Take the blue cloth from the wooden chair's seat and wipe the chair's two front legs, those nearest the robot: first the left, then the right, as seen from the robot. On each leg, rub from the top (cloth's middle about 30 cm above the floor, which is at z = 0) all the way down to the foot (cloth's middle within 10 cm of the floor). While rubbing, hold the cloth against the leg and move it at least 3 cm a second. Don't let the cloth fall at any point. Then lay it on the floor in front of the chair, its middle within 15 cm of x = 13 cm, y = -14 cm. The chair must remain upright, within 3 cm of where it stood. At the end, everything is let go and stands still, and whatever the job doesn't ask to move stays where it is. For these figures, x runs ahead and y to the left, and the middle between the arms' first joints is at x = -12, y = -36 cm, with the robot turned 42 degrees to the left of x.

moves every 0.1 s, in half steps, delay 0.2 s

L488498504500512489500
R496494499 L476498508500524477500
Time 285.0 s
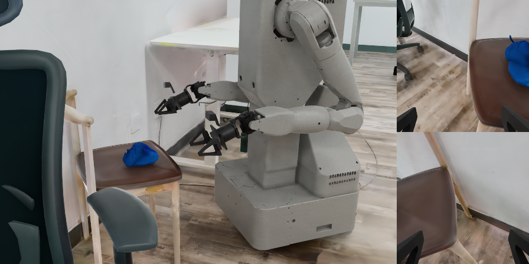C520 R453660748414538466476530593089e607648781 L496657635411535470467499595089e643647695

R496494499 L467488503498530471500
R496496499 L463476495494528475500
L464480500496528475500
L464486504499530474500
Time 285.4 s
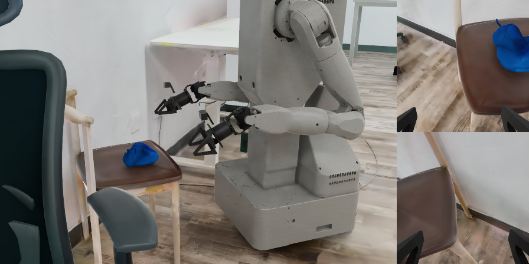C520 R453660748414538466476530593089e607648781 L493658638415550484483502598089e640649681

L464486500497528473500
L464488493494528475500
L467492499494532468500e442358147
L465500502495540456500e409312116
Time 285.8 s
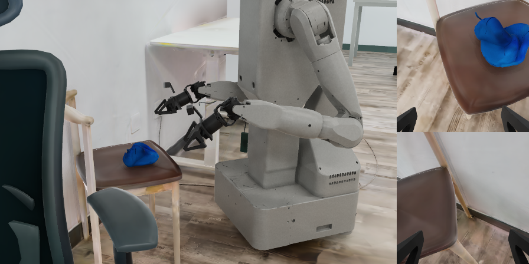C520 R453660748414538466476530593089e607648781 L486655641421562499501502600089e632650658

L461498496492548450500e375280110
L458494487490554445500e345248110
L459500477488562445500e335236134
L462506465486566444500e329228162
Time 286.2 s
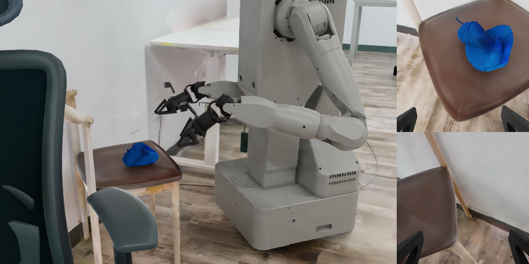C520 R453660748414538466476530593089e607648781 L481654647424565510513500599089e628644637

L463510450484572450500e333224191
L461512437484576456500e337228222
L459514430486582461500e339236250
L456514422486588467500e342248279
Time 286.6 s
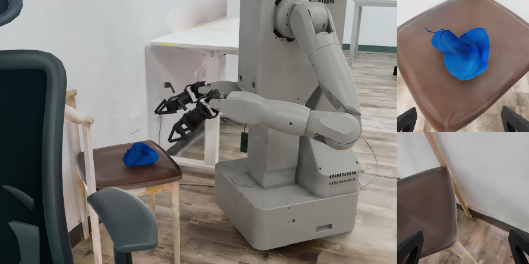C520 R453660748414538466476530593089e607648781 L476653654430568521529499596089e618636619

L452514415487592472500e343262305
L448514409488598474500e340278330
L445512406489604479500e339296352
L441510404489608483500e336314377
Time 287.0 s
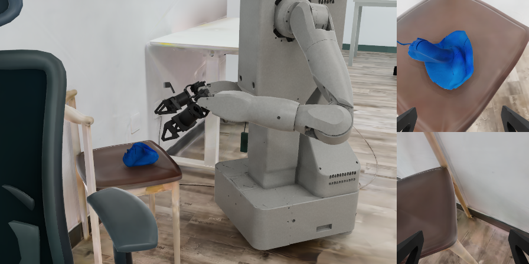C520 R453660748414538466476530593089e607648781 L471654660440571536549498587089e606626605

L437508403488614485500e330332398
L435506404489618490500e325350420
L433504408488622491500e318368438
L432504412489624494500e312384460
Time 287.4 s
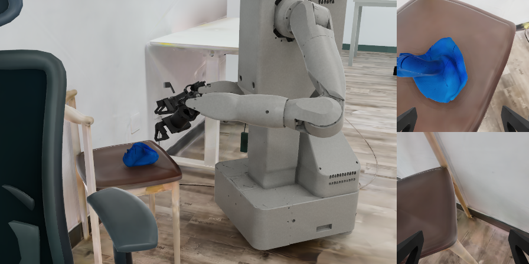C520 R453660748414538466476530593089e607648781 L466655662449571548566496575089e596618598

L431502415489626496500e306400479
L429500421488628498500e299414497
L441498428486612497500e323426502
L445496435487606500500e326438516
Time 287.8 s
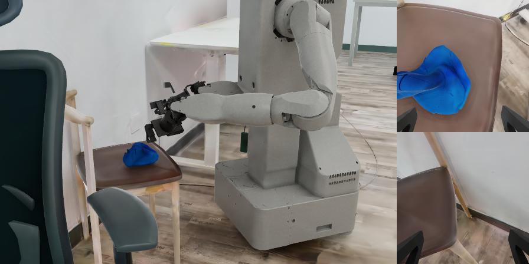C520 R453660748414538466476530593089e607648781 L460656660462569561583496555089e584612594

L447494440487598500500e338448524
L449492447489584502500e355458530
L456488458489562502500e386468527
L458486474492544504500e411476527
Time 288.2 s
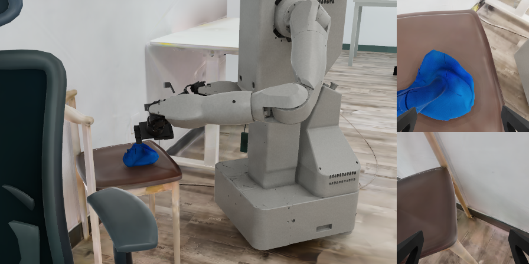C520 R453660748414538466476530593089e607648781 L456658657487569571598497521089e569607595

L460482494498524506500
L472488507503516503500
L483502505502516501500
L482502504500514500500
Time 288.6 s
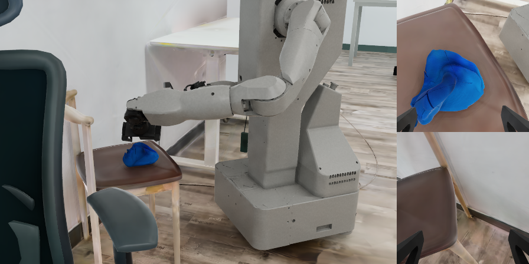C520 R453660748414538466476530593089e607648781 L450655653504572569600500495089e554603599

L486496503500508500500
L487492502
L492492497
L496496494
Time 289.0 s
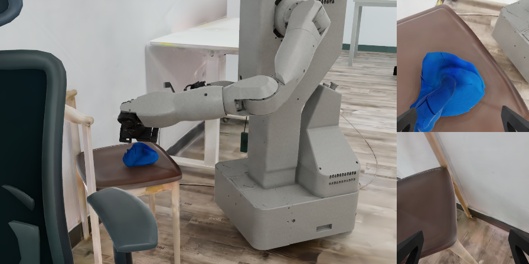C520 R453660748414538466476530593089e607648781 L449657654512571570599498485089e549604602

L496496494
L496498494
L495496496
L497498497
hold
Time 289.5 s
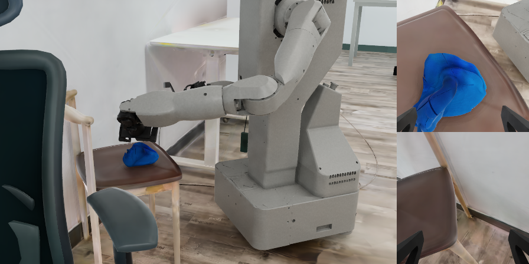C520 R453660748414538466476530593089e607648781 L448657654511571570599499485089e549604603

hold
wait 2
L494520521504502499500
L491540543509506499500
L493536544507506498500
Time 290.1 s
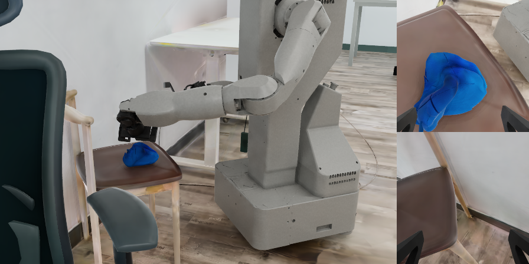C520 R453660748414538466476530593089e607648781 L447657654511571570599499485089e548604603

L497544554507506498500
L495550549507506498500
L492558540504504499500
L496562539e480516531
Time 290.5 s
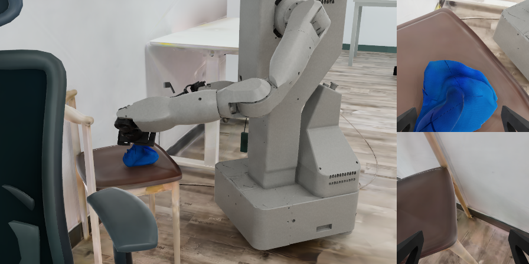C520 R453660748414538466476530593089e607648781 L446662660514568572598499482089e545607608

L501548532e486510521
L500530519
L495510509502500501460
L495502502502500501460
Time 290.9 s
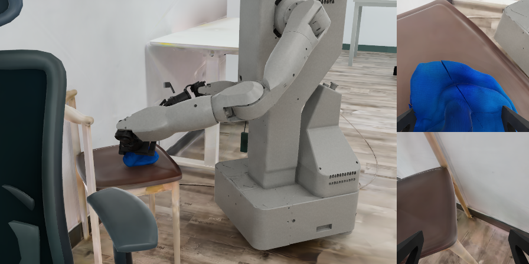C520 R453660748414538466476530593089e607648781 L446674667516567572598499480089e542611613

L497502501500500500460
L504508501498500499460
L508514501499500497460
L508514501499500497460
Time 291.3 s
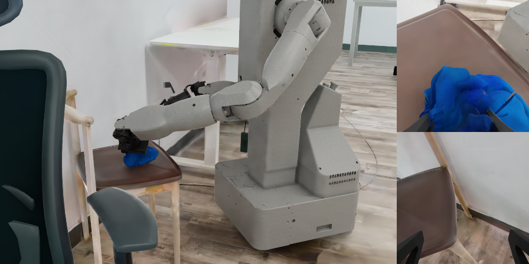C520 R453660748414538466476530593089e607648781 L443672668514566574598501480050e541610614

L508512501499500497460
L513480498499484497490
L517448495499468497490
L524434485500464500490
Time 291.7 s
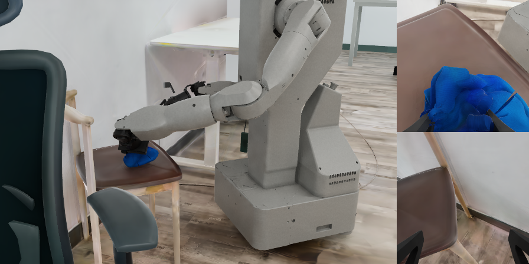C520 R453660748414538466476530593089e607648781 L443672668513566574598500483050e542610613

L516430474501462503490
L513438477501460504490
L517448487503462503490
L524464492504464501490
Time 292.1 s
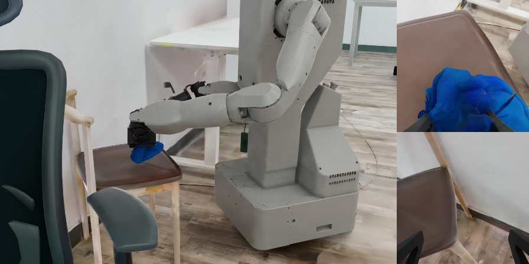C520 R453660748414538466476530593089e607648781 L447666667498567574600498505049e553609604

L527476491502462501490
L526476488502462501490
L524472487502464501490
L522470487502464501490
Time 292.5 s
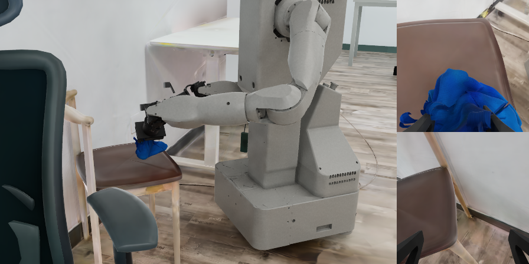C520 R453660748414538466476530593089e607648781 L451659665474567569594499535049e568609597

L522470491501462503490e565512492
L524472492502462501490e565518498
L528478493502462501490
L530480498504464499490
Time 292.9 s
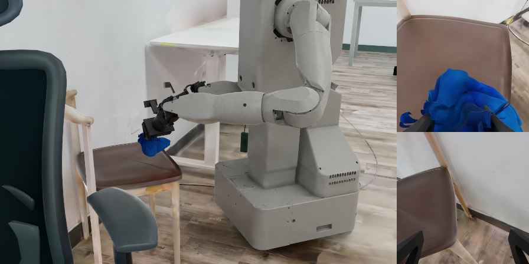C520 R453660748414538466476530593089e607648781 L454655662458567561583500556049e579610594

L529478496504464499490
L515480499502480501490
L508488503
L496486501
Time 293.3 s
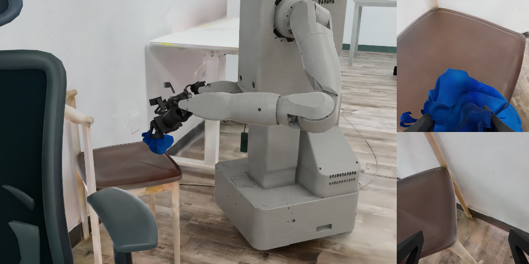C520 R453660748414538466476530593089e607648781 L459653660443567547563499578049e591614595

L489480496
L489480496
L491480497
L492484497
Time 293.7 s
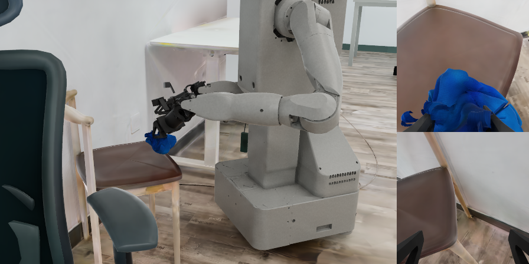C520 R453660748414538466476530593089e607648781 L461653661443568547563498578049e592614595

L496492499
hold
hold
hold
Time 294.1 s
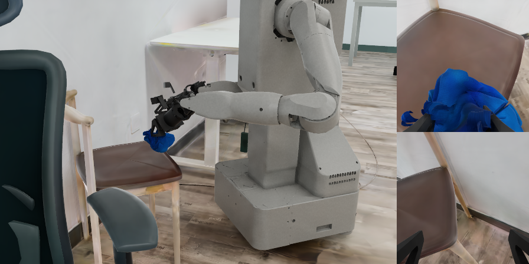C520 R453660748414538466476530593089e607648781 L460651660442567547562499578049e593614595

L527502484500494500490
L553506470500488500490
L574516461501488498490
L559524472499492496490
L556520475499492496490
L556508474500488500490
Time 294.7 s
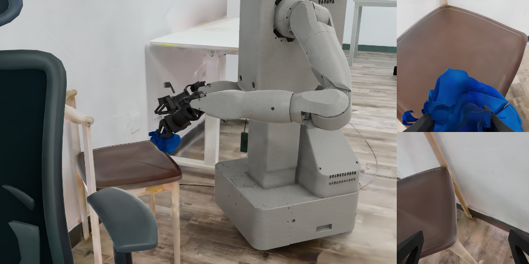C520 R453660748414538466476530593089e607648781 L466650655438566543557500582049e601611592

L570506466502488501490
L559520472499492496490
L558524474499492496490
L558512474500490500490
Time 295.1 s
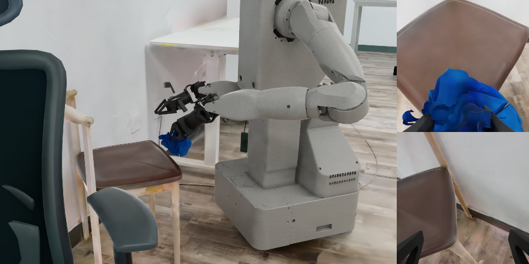C520 R453660748414538466476530593089e607648781 L476651650435565538550500586049e612605589

L571512468500488500490
L554520473498492495490
L548530479499494496490
L548530479502492501490
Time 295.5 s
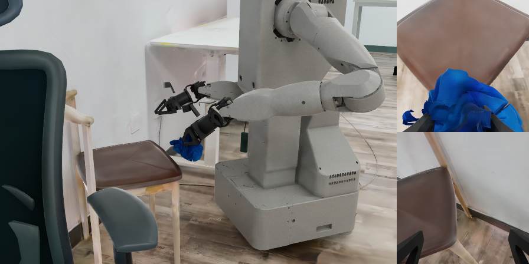C520 R453660748414538466476530593089e607648781 L488655643433567532543500590049e622594586

L551534478500492500490
L552554479499492496490
L540560485501494498490
L531552490502496501490
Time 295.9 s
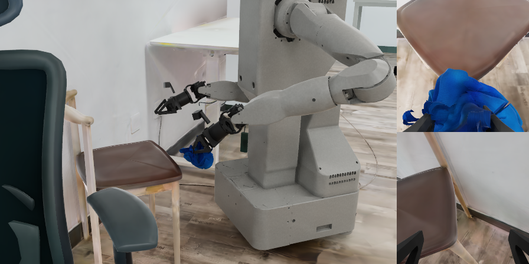C520 R453660748414538466476530593089e607648781 L496659639431567529539500592049e628586584

L523564489
L515570495500498500490
L508574496
L504576508504498501490e510564531
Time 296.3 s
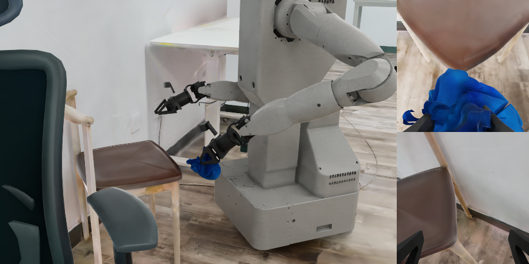C520 R453660748414538466476530593089e607648781 L502670636430566527536499593049e630587585

L505580508e509568535
L505584510
L509560512
L500554506501500503490
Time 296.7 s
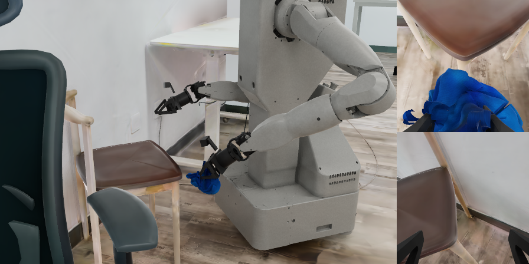C520 R453660748414538466476530593089e607648781 L502684636429565526534500594049e631597590

L497560503
L497578501
L501556509
L491552514503500503490
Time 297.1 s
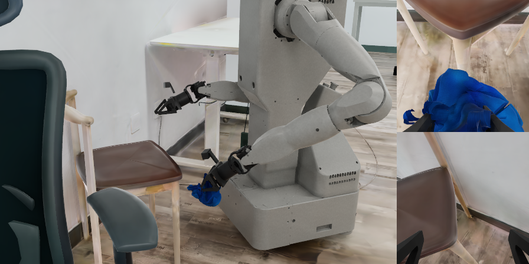C520 R453660748414538466476530593089e607648781 L503694636428565526535500594049e631604594

L480556510502500505490
L481556506
L468534523504500508490
L449512528506502513490e479552539
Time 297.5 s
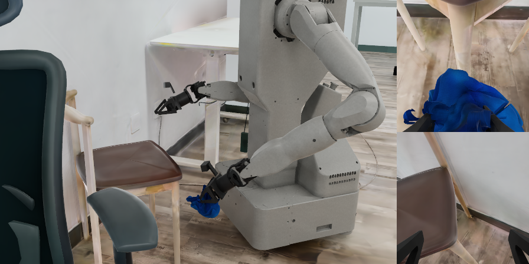C520 R453660748414538466476530593089e607648781 L501708636428564526534500594049e629614600

L431488526507500515490e476550536
L428472527507498517490
L441466528507500517490
L449468522505502515490
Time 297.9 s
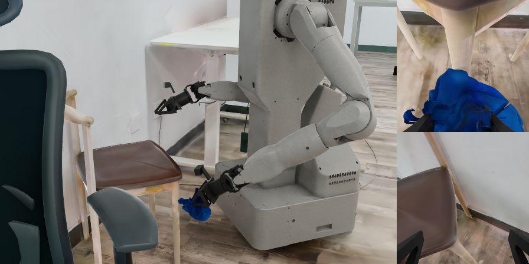C520 R453660748414538466476530593089e607648781 L494711640424559528534499594049e626622605

L466488513504502508490
L478506509
L491528507
L497542508
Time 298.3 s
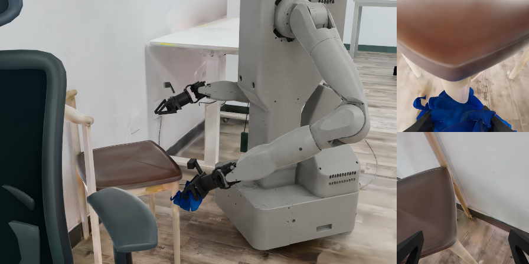C520 R453660748414538466476530593089e607648781 L485705644419551531535499594049e622626608

L500556511
L498562510
L497562509
L495562509
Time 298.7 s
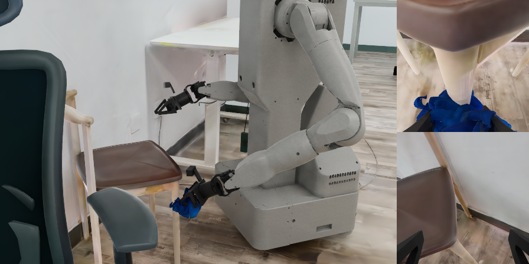C520 R453660748414538466476530593089e607648781 L484714644419550530535499594049e619630612

L497562509e483536541
L497564509501500498490e482536543
L498562512
L500564513
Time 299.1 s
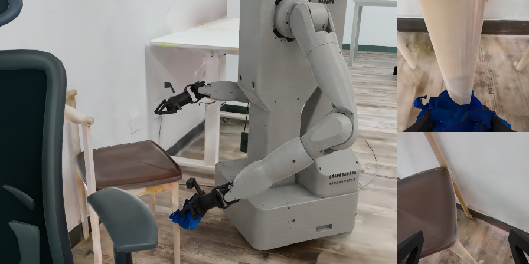C520 R453660748414538466476530593089e607648781 L483726644419551530535499594049e616636618

L498564512
L493562508
L492560510498500499490
L493562512
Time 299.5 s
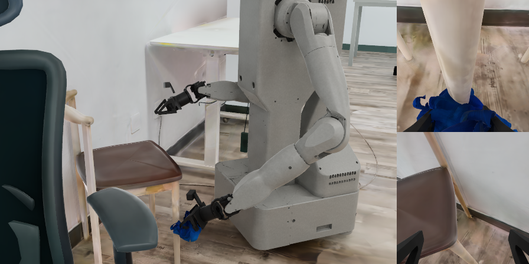C520 R453660748414538466476530593089e607648781 L484739644420551530534499594049e611641625

L495562513
L496562511
L496560511
L493556512
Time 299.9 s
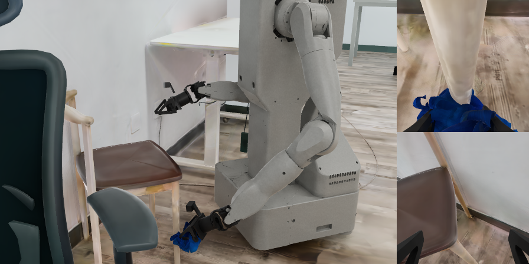C520 R453660748414538466476530593089e607648781 L484751644420552529534500594049e604646632

L493552512501502498490
L493548514
L491540512
L494534511
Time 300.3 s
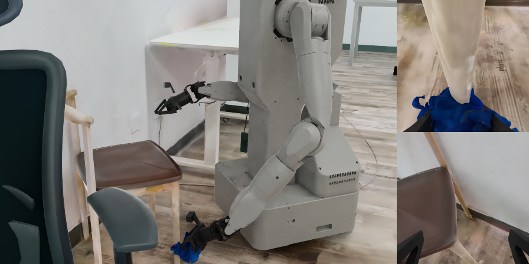C520 R453660748414538466476530593089e607648781 L484762645420553529534499594049e596649639

L501524509
L509516505
L531498496
L549484488
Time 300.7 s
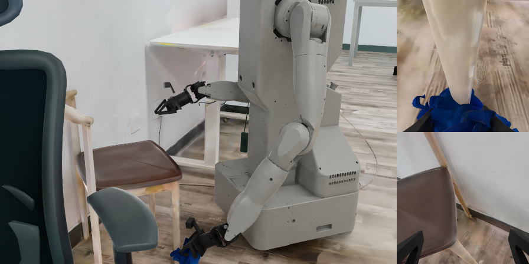C520 R453660748414538466476530593089e607648781 L483768645420553529534499594049e589651644

L545488488
L553478477e575488468
L540468483e570486470
L544440490
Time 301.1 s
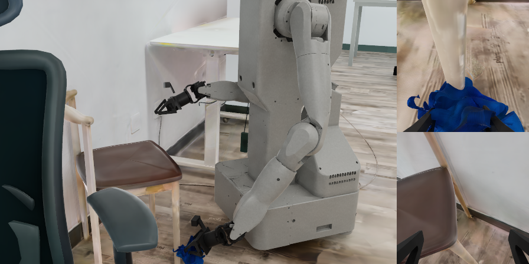C520 R453660748414538466476530593089e607648781 L489765644420552530535499594049e597649640

L546462491
L531480492
L515502493
hold
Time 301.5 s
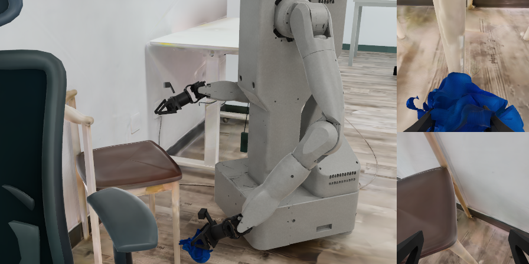C520 R453660748414538466476530593089e607648781 L496756641420552531535499594049e610646633

L495498507
L498498506
L498498506
L498500506
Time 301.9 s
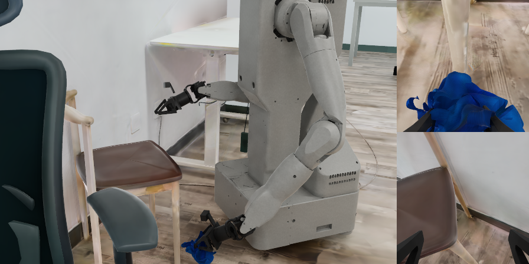C520 R453660748414538466476530593089e607648781 L498757640421553530535499594049e611646632

L499500504
hold
hold
hold
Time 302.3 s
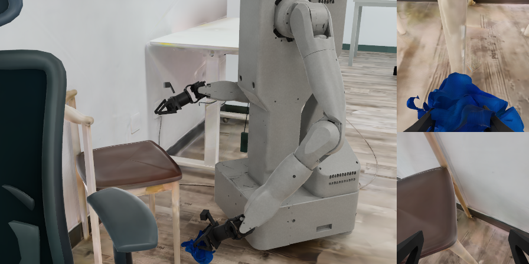C520 R453660748414538466476530593089e607648781 L497757641421553530535499594049e611646633

hold
hold
hold
hold
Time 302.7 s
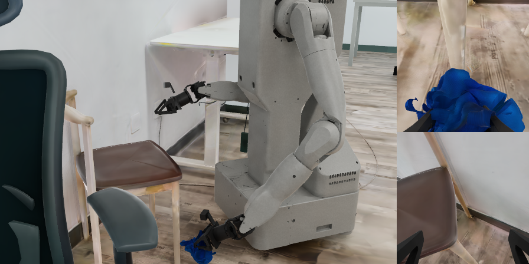C520 R453660748414538466476530593089e607648781 L497757641421553530535499594049e611646633

hold
hold
hold
hold
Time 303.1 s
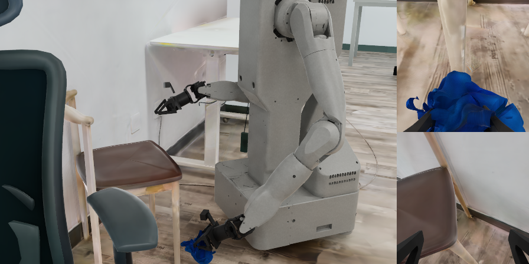C520 R453660748414538466476530593089e607648781 L497757641421553530535499594049e611646633

hold
hold
hold
hold
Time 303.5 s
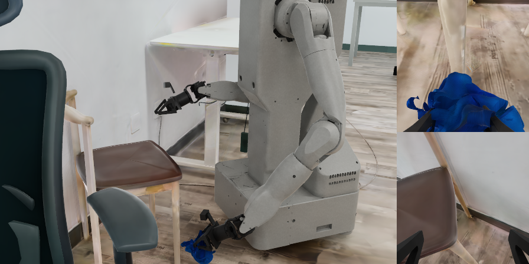C520 R453660748414538466476530593089e607648781 L497757641421553530535499594049e611646633

hold
hold
hold
hold
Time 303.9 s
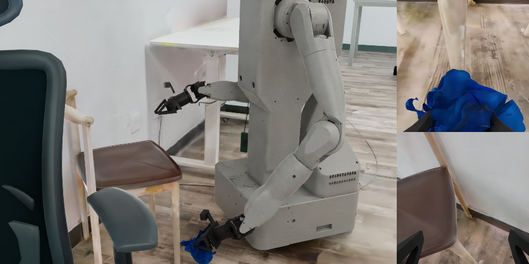C520 R453660748414538466476530593089e607648781 L497757641421553530535499594048e611646633

hold
hold
hold
hold
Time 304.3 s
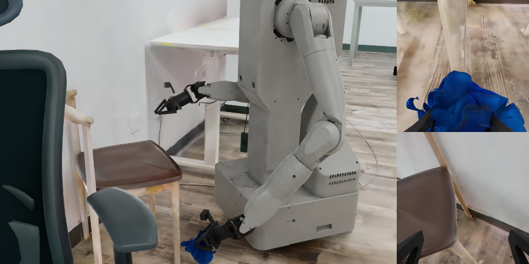C520 R453660748414538466476530593089e607648781 L497757641421553530535499594048e611646633

hold
hold
L500500500500500500460
L500500500500500500460
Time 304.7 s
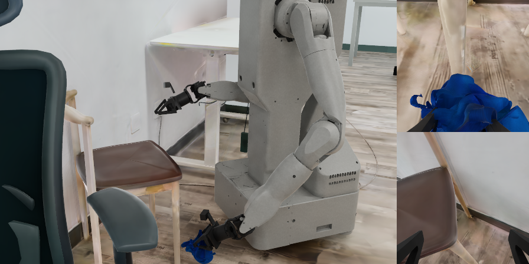C520 R453660748414538466476530593089e607648781 L497757641421553530535499594044e611646633

L500500500500500500460
L497486526
L494474553
L492462576501504503490
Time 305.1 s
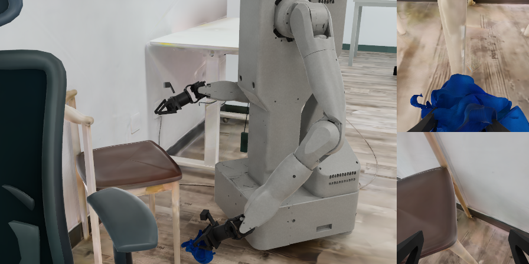C520 R453660748414538466476530593089e607648781 L497756641420553530535499594044e611646633

L502480552
L505484551
L501480549499502497490
L493466568500504500490
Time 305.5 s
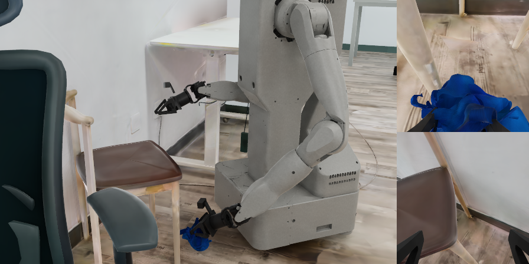C520 R453660748414538466476530593089e607648781 L494750652420551531535499593044e614645633

L495476549
L493478549501502503490
L491478554
L487468570
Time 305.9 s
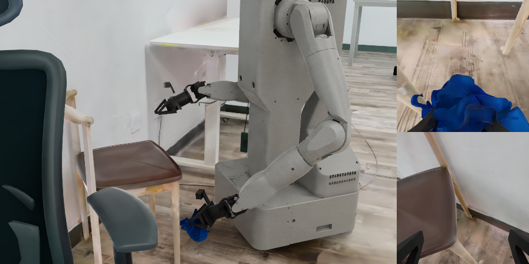C520 R453660748414538466476530593089e607648781 L492745661420551532536499593043e616645633

L490476556
L487476555503502503490e506510525
L482476555e504512529
L480470567501498503490
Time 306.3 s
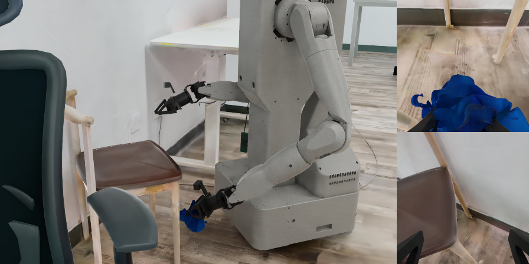C520 R453660748414538466476530593089e607648781 L490740670420550532537499593043e617646635

L487476559
L483474558503500503490
L480474555501498503490
L476468561
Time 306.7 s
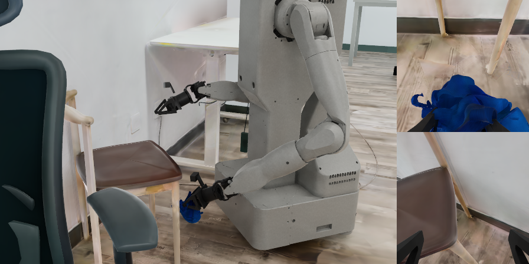C520 R453660748414538466476530593089e607648781 L486735680419549532536499593043e617648639

L483474553
L481472557503500503490
L480472556501498504490
L473466563
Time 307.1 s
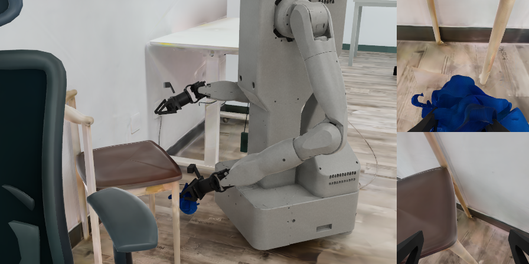C520 R453660748414538466476530593089e607648781 L482730689418547531535499594043e616650643

L481472553
L478470556503500503490
L476470555503498503490
L471464562501498504490
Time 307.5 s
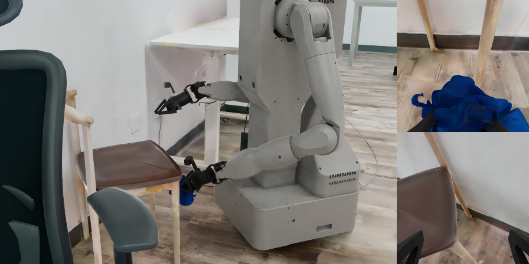C520 R453660748414538466476530593089e607648781 L478725699416546530534499594043e614652648

L477470551
L475468551502500505490
L470468549503496503490
L465464549501496504490e486512546
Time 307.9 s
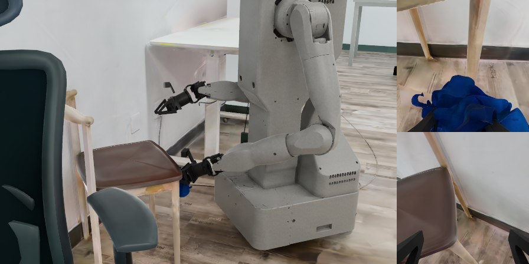C520 R453660748414538466476530593089e607648781 L474719709415544530532499595043e612654654

L451450559504494508490e475514557
L442444560505490508490
L438452548504492508490
L434460536502496507490
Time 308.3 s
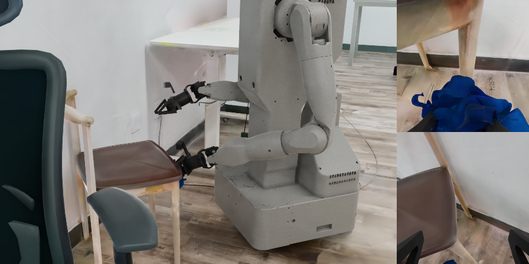C520 R453660748414538466476530593089e607648781 L468714715413541527529500596043e609655660

L443480518
L452494508
L468510506
L476514508
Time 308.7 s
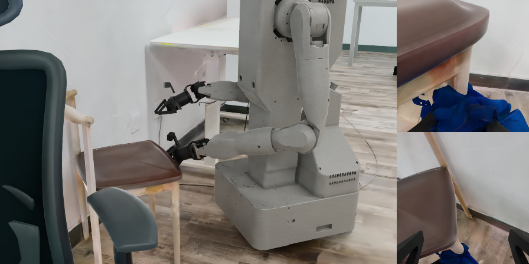C520 R453660748414538466476530593089e607648781 L456707722410538524525499597043e600657668

L485520512500502500490
L491530514501504498490
L493544512499506496490
L493556512500506494490
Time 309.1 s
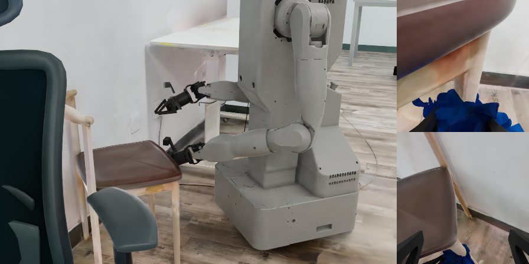C520 R453660748414538466476530593089e607648781 L453713721411539522524500597041e596657669

L496560511498506493490
L496560511498506493490
L496560511498506493490e473500528
L495562509498504493490e469500531
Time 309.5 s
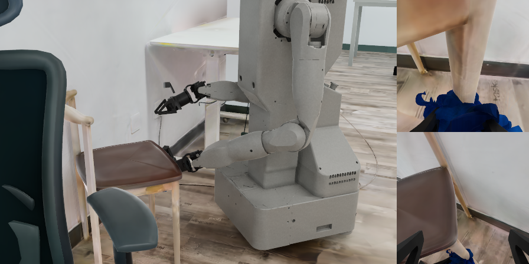C520 R453660748414538466476530593089e607648781 L452724721414544525527500596040e592657671

L496562511498504493490
L496562511498506493490
L494560506498504493490
L492560505496504492490
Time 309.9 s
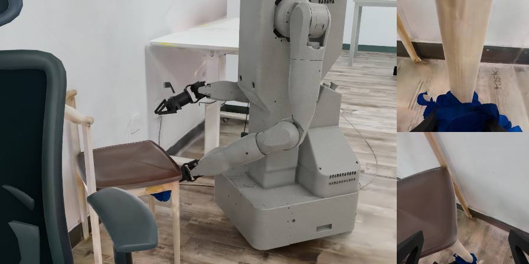C520 R453660748414538466476530593089e607648781 L452737722417549527530499595040e586657676

L494560511496504492490
L494560511498504493490
L495558509498504493490
L495554509498504493490
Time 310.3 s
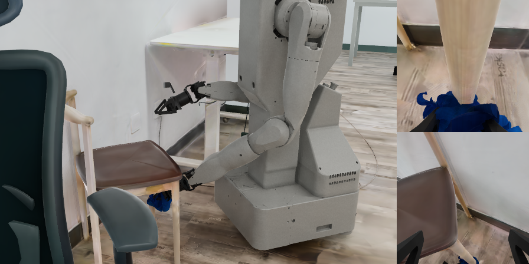C520 R453660748414538466476530593089e607648781 L452750721420554527532500595040e577655680

L493548508498504493490
L492544510498504495490
L494536511498504495490
L493528512498504495490
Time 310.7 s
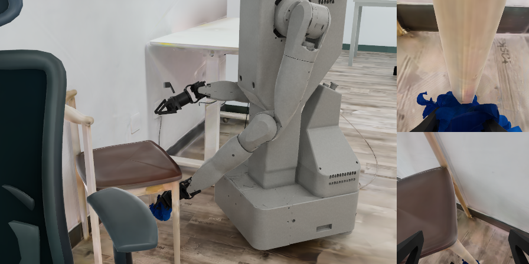C520 R453660748414538466476530593089e607648781 L452761721423558528534499594040e568653686

L501514509499504496490
L507502505499506496490
L527490491498506493490
L550488480495506490490
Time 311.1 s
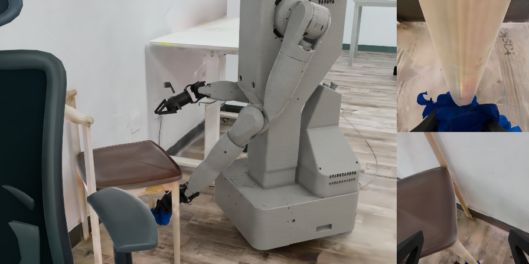C520 R453660748414538466476530593089e607648781 L451767722427561529536499593040e558649691

L546494478495504492490e574528437
L558472470493506489490e591526414
L558450468493508485490
L537438473495506490490e581514423
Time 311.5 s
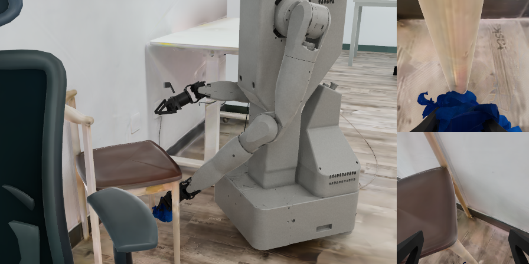C520 R453660748414538466476530593089e607648781 L455763721430564531539499592040e569653683

L525464479496504494490e549506454
L515494488
L509506499
L508502507
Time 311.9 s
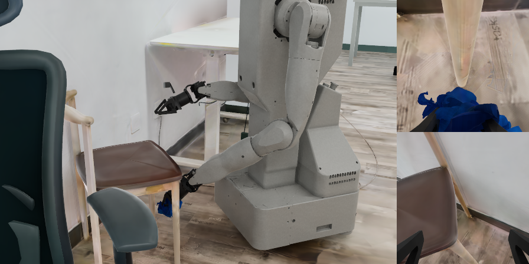C520 R453660748414538466476530593089e607648781 L462756716436570531542499591040e581656670

L506502506
L505502504
L503502503
hold
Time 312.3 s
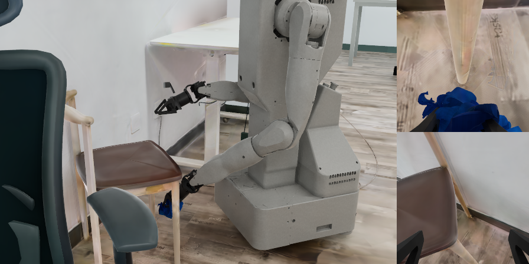C520 R453660748414538466476530593089e607648781 L463756716436571530542499591040e582656670

hold
L527514491499502497490
L551526482496504494490
L565536473495506492490
L571546462495506490490
L568544459495506490490
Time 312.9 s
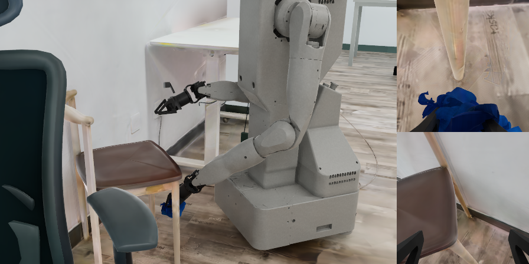C520 R453660748414538466476530593089e607648781 L467758716438572531544499590040e584656669

L555536467495504492490
L546536474496504494490
L535534479496504494490
L531532484498504495490
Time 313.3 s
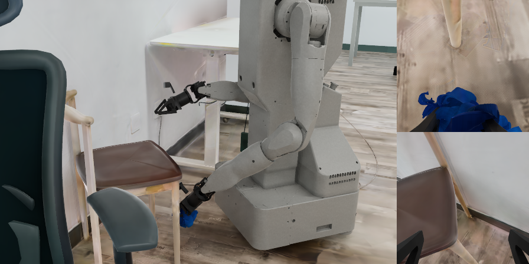C520 R453660748414538466476530593089e607648781 L479766710443576531547499588040e590656665

L520524486
L514522486497500497490
L512522490
L509520493497502497490
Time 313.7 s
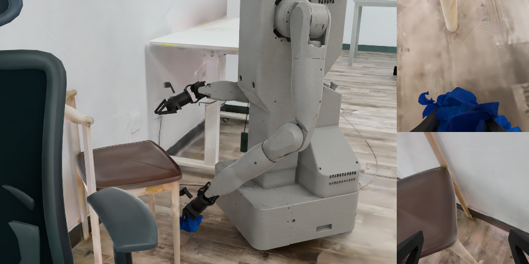C520 R453660748414538466476530593089e607648781 L484771708446578531549499587040e590656665

L505516498
L506518494
L510520489498500495490
L513522488498500495490
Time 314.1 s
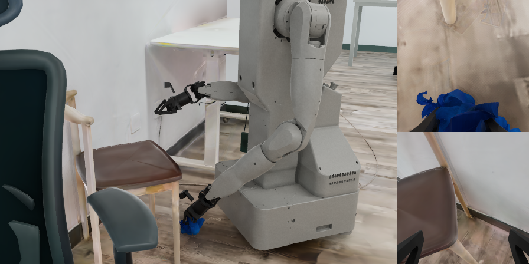C520 R453660748414538466476530593089e607648781 L485774708447579531550499587040e589656665

L513520488
L510512491
L506506494
L506506494
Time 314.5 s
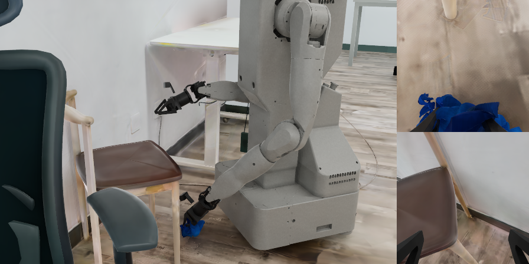C520 R453660748414538466476530593089e607648781 L486776707448579531550499587040e588656666

L506506496
L506506496
L504504495
L504504495
L503504497
L503502497
hold
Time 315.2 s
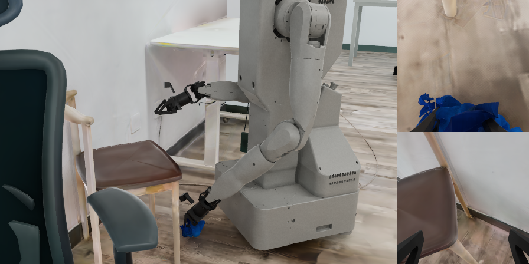C520 R453660748414538466476530593089e607648781 L486776707448580531550499587040e588656666

hold
hold
L500500500500500500540
L500500500500500500540
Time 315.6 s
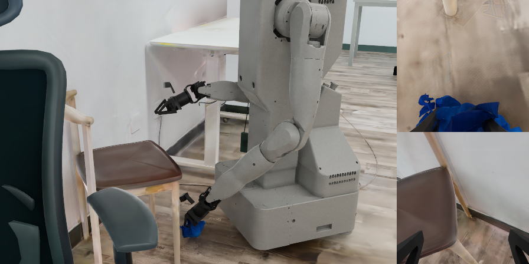C520 R453660748414538466476530593089e607648781 L487776707448580531550499587040e588656666

L500500500500500500540
L498498499500500500527
L496498499500500500512
L496498501500500500506
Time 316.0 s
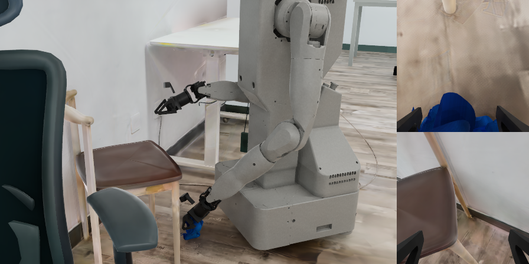C520 R453660748414538466476530593089e607648781 L487777707449580530550499587081e588656666

L495496502
L497498503
L497498503
L505462498
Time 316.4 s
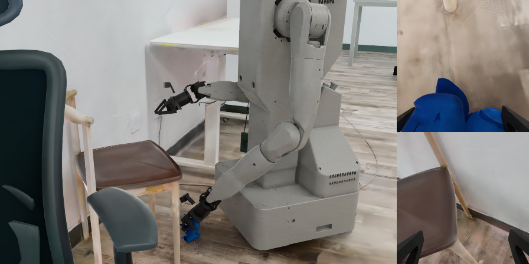C520 R453660748414538466476530593089e607648781 L488777706449581530550499587089e588656666

L510458497
L517430487
L530420475
L534396476
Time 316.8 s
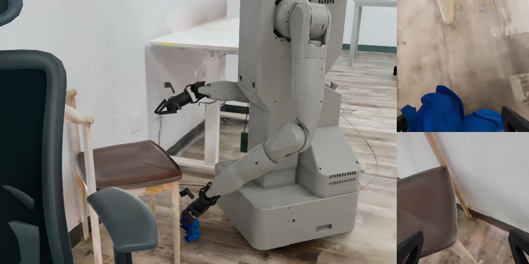C520 R453660748414538466476530593089e607648781 L487771708449580532551499586089e592656663

L535398474
L531396479
L521438489
L510478495e523496496
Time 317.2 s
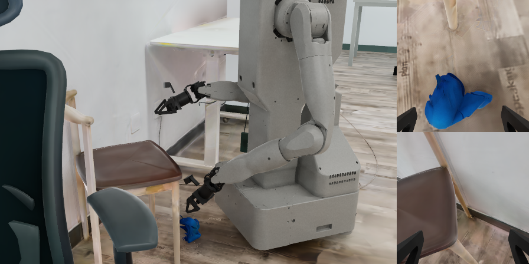C520 R453660748414538466476530593089e607648781 L493751704450581530551499586089e606653650

L505504498e509502510
L502502505
L504502508
L501500504
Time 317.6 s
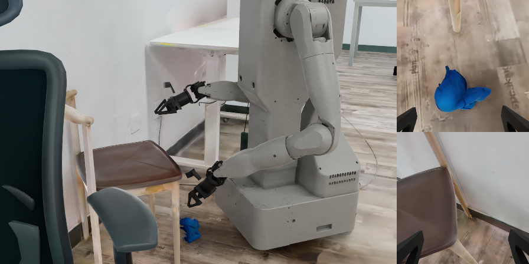C520 R453660748414538466476530593089e607648781 L494745701449581530550500587089e611652647

hold
hold
hold
hold
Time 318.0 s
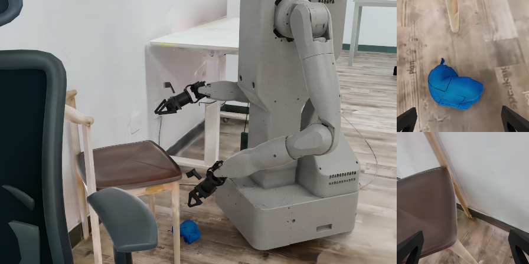C520 R453660748414538466476530593089e607648781 L495745702449581530550499586089e611652647

hold
hold
hold
hold
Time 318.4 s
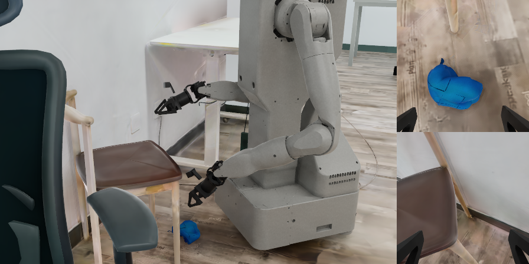C520 R453660748414538466476530593089e607648781 L495745702449581531550499586089e611652647

hold
hold
hold
hold
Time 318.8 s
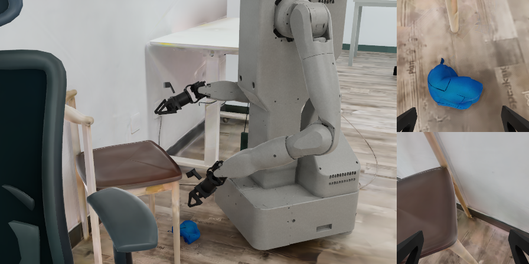C520 R453660748414538466476530593089e607648781 L495745702449581530550499586089e611652647

hold
hold
hold
hold
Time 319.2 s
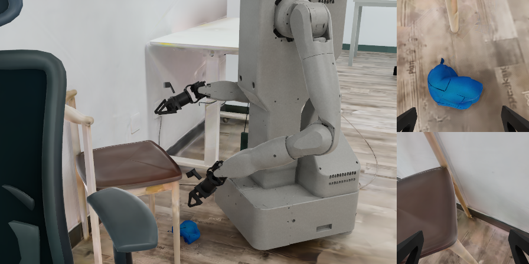C520 R453660748414538466476530593089e607648781 L495745702449581531550499586089e611652647

done
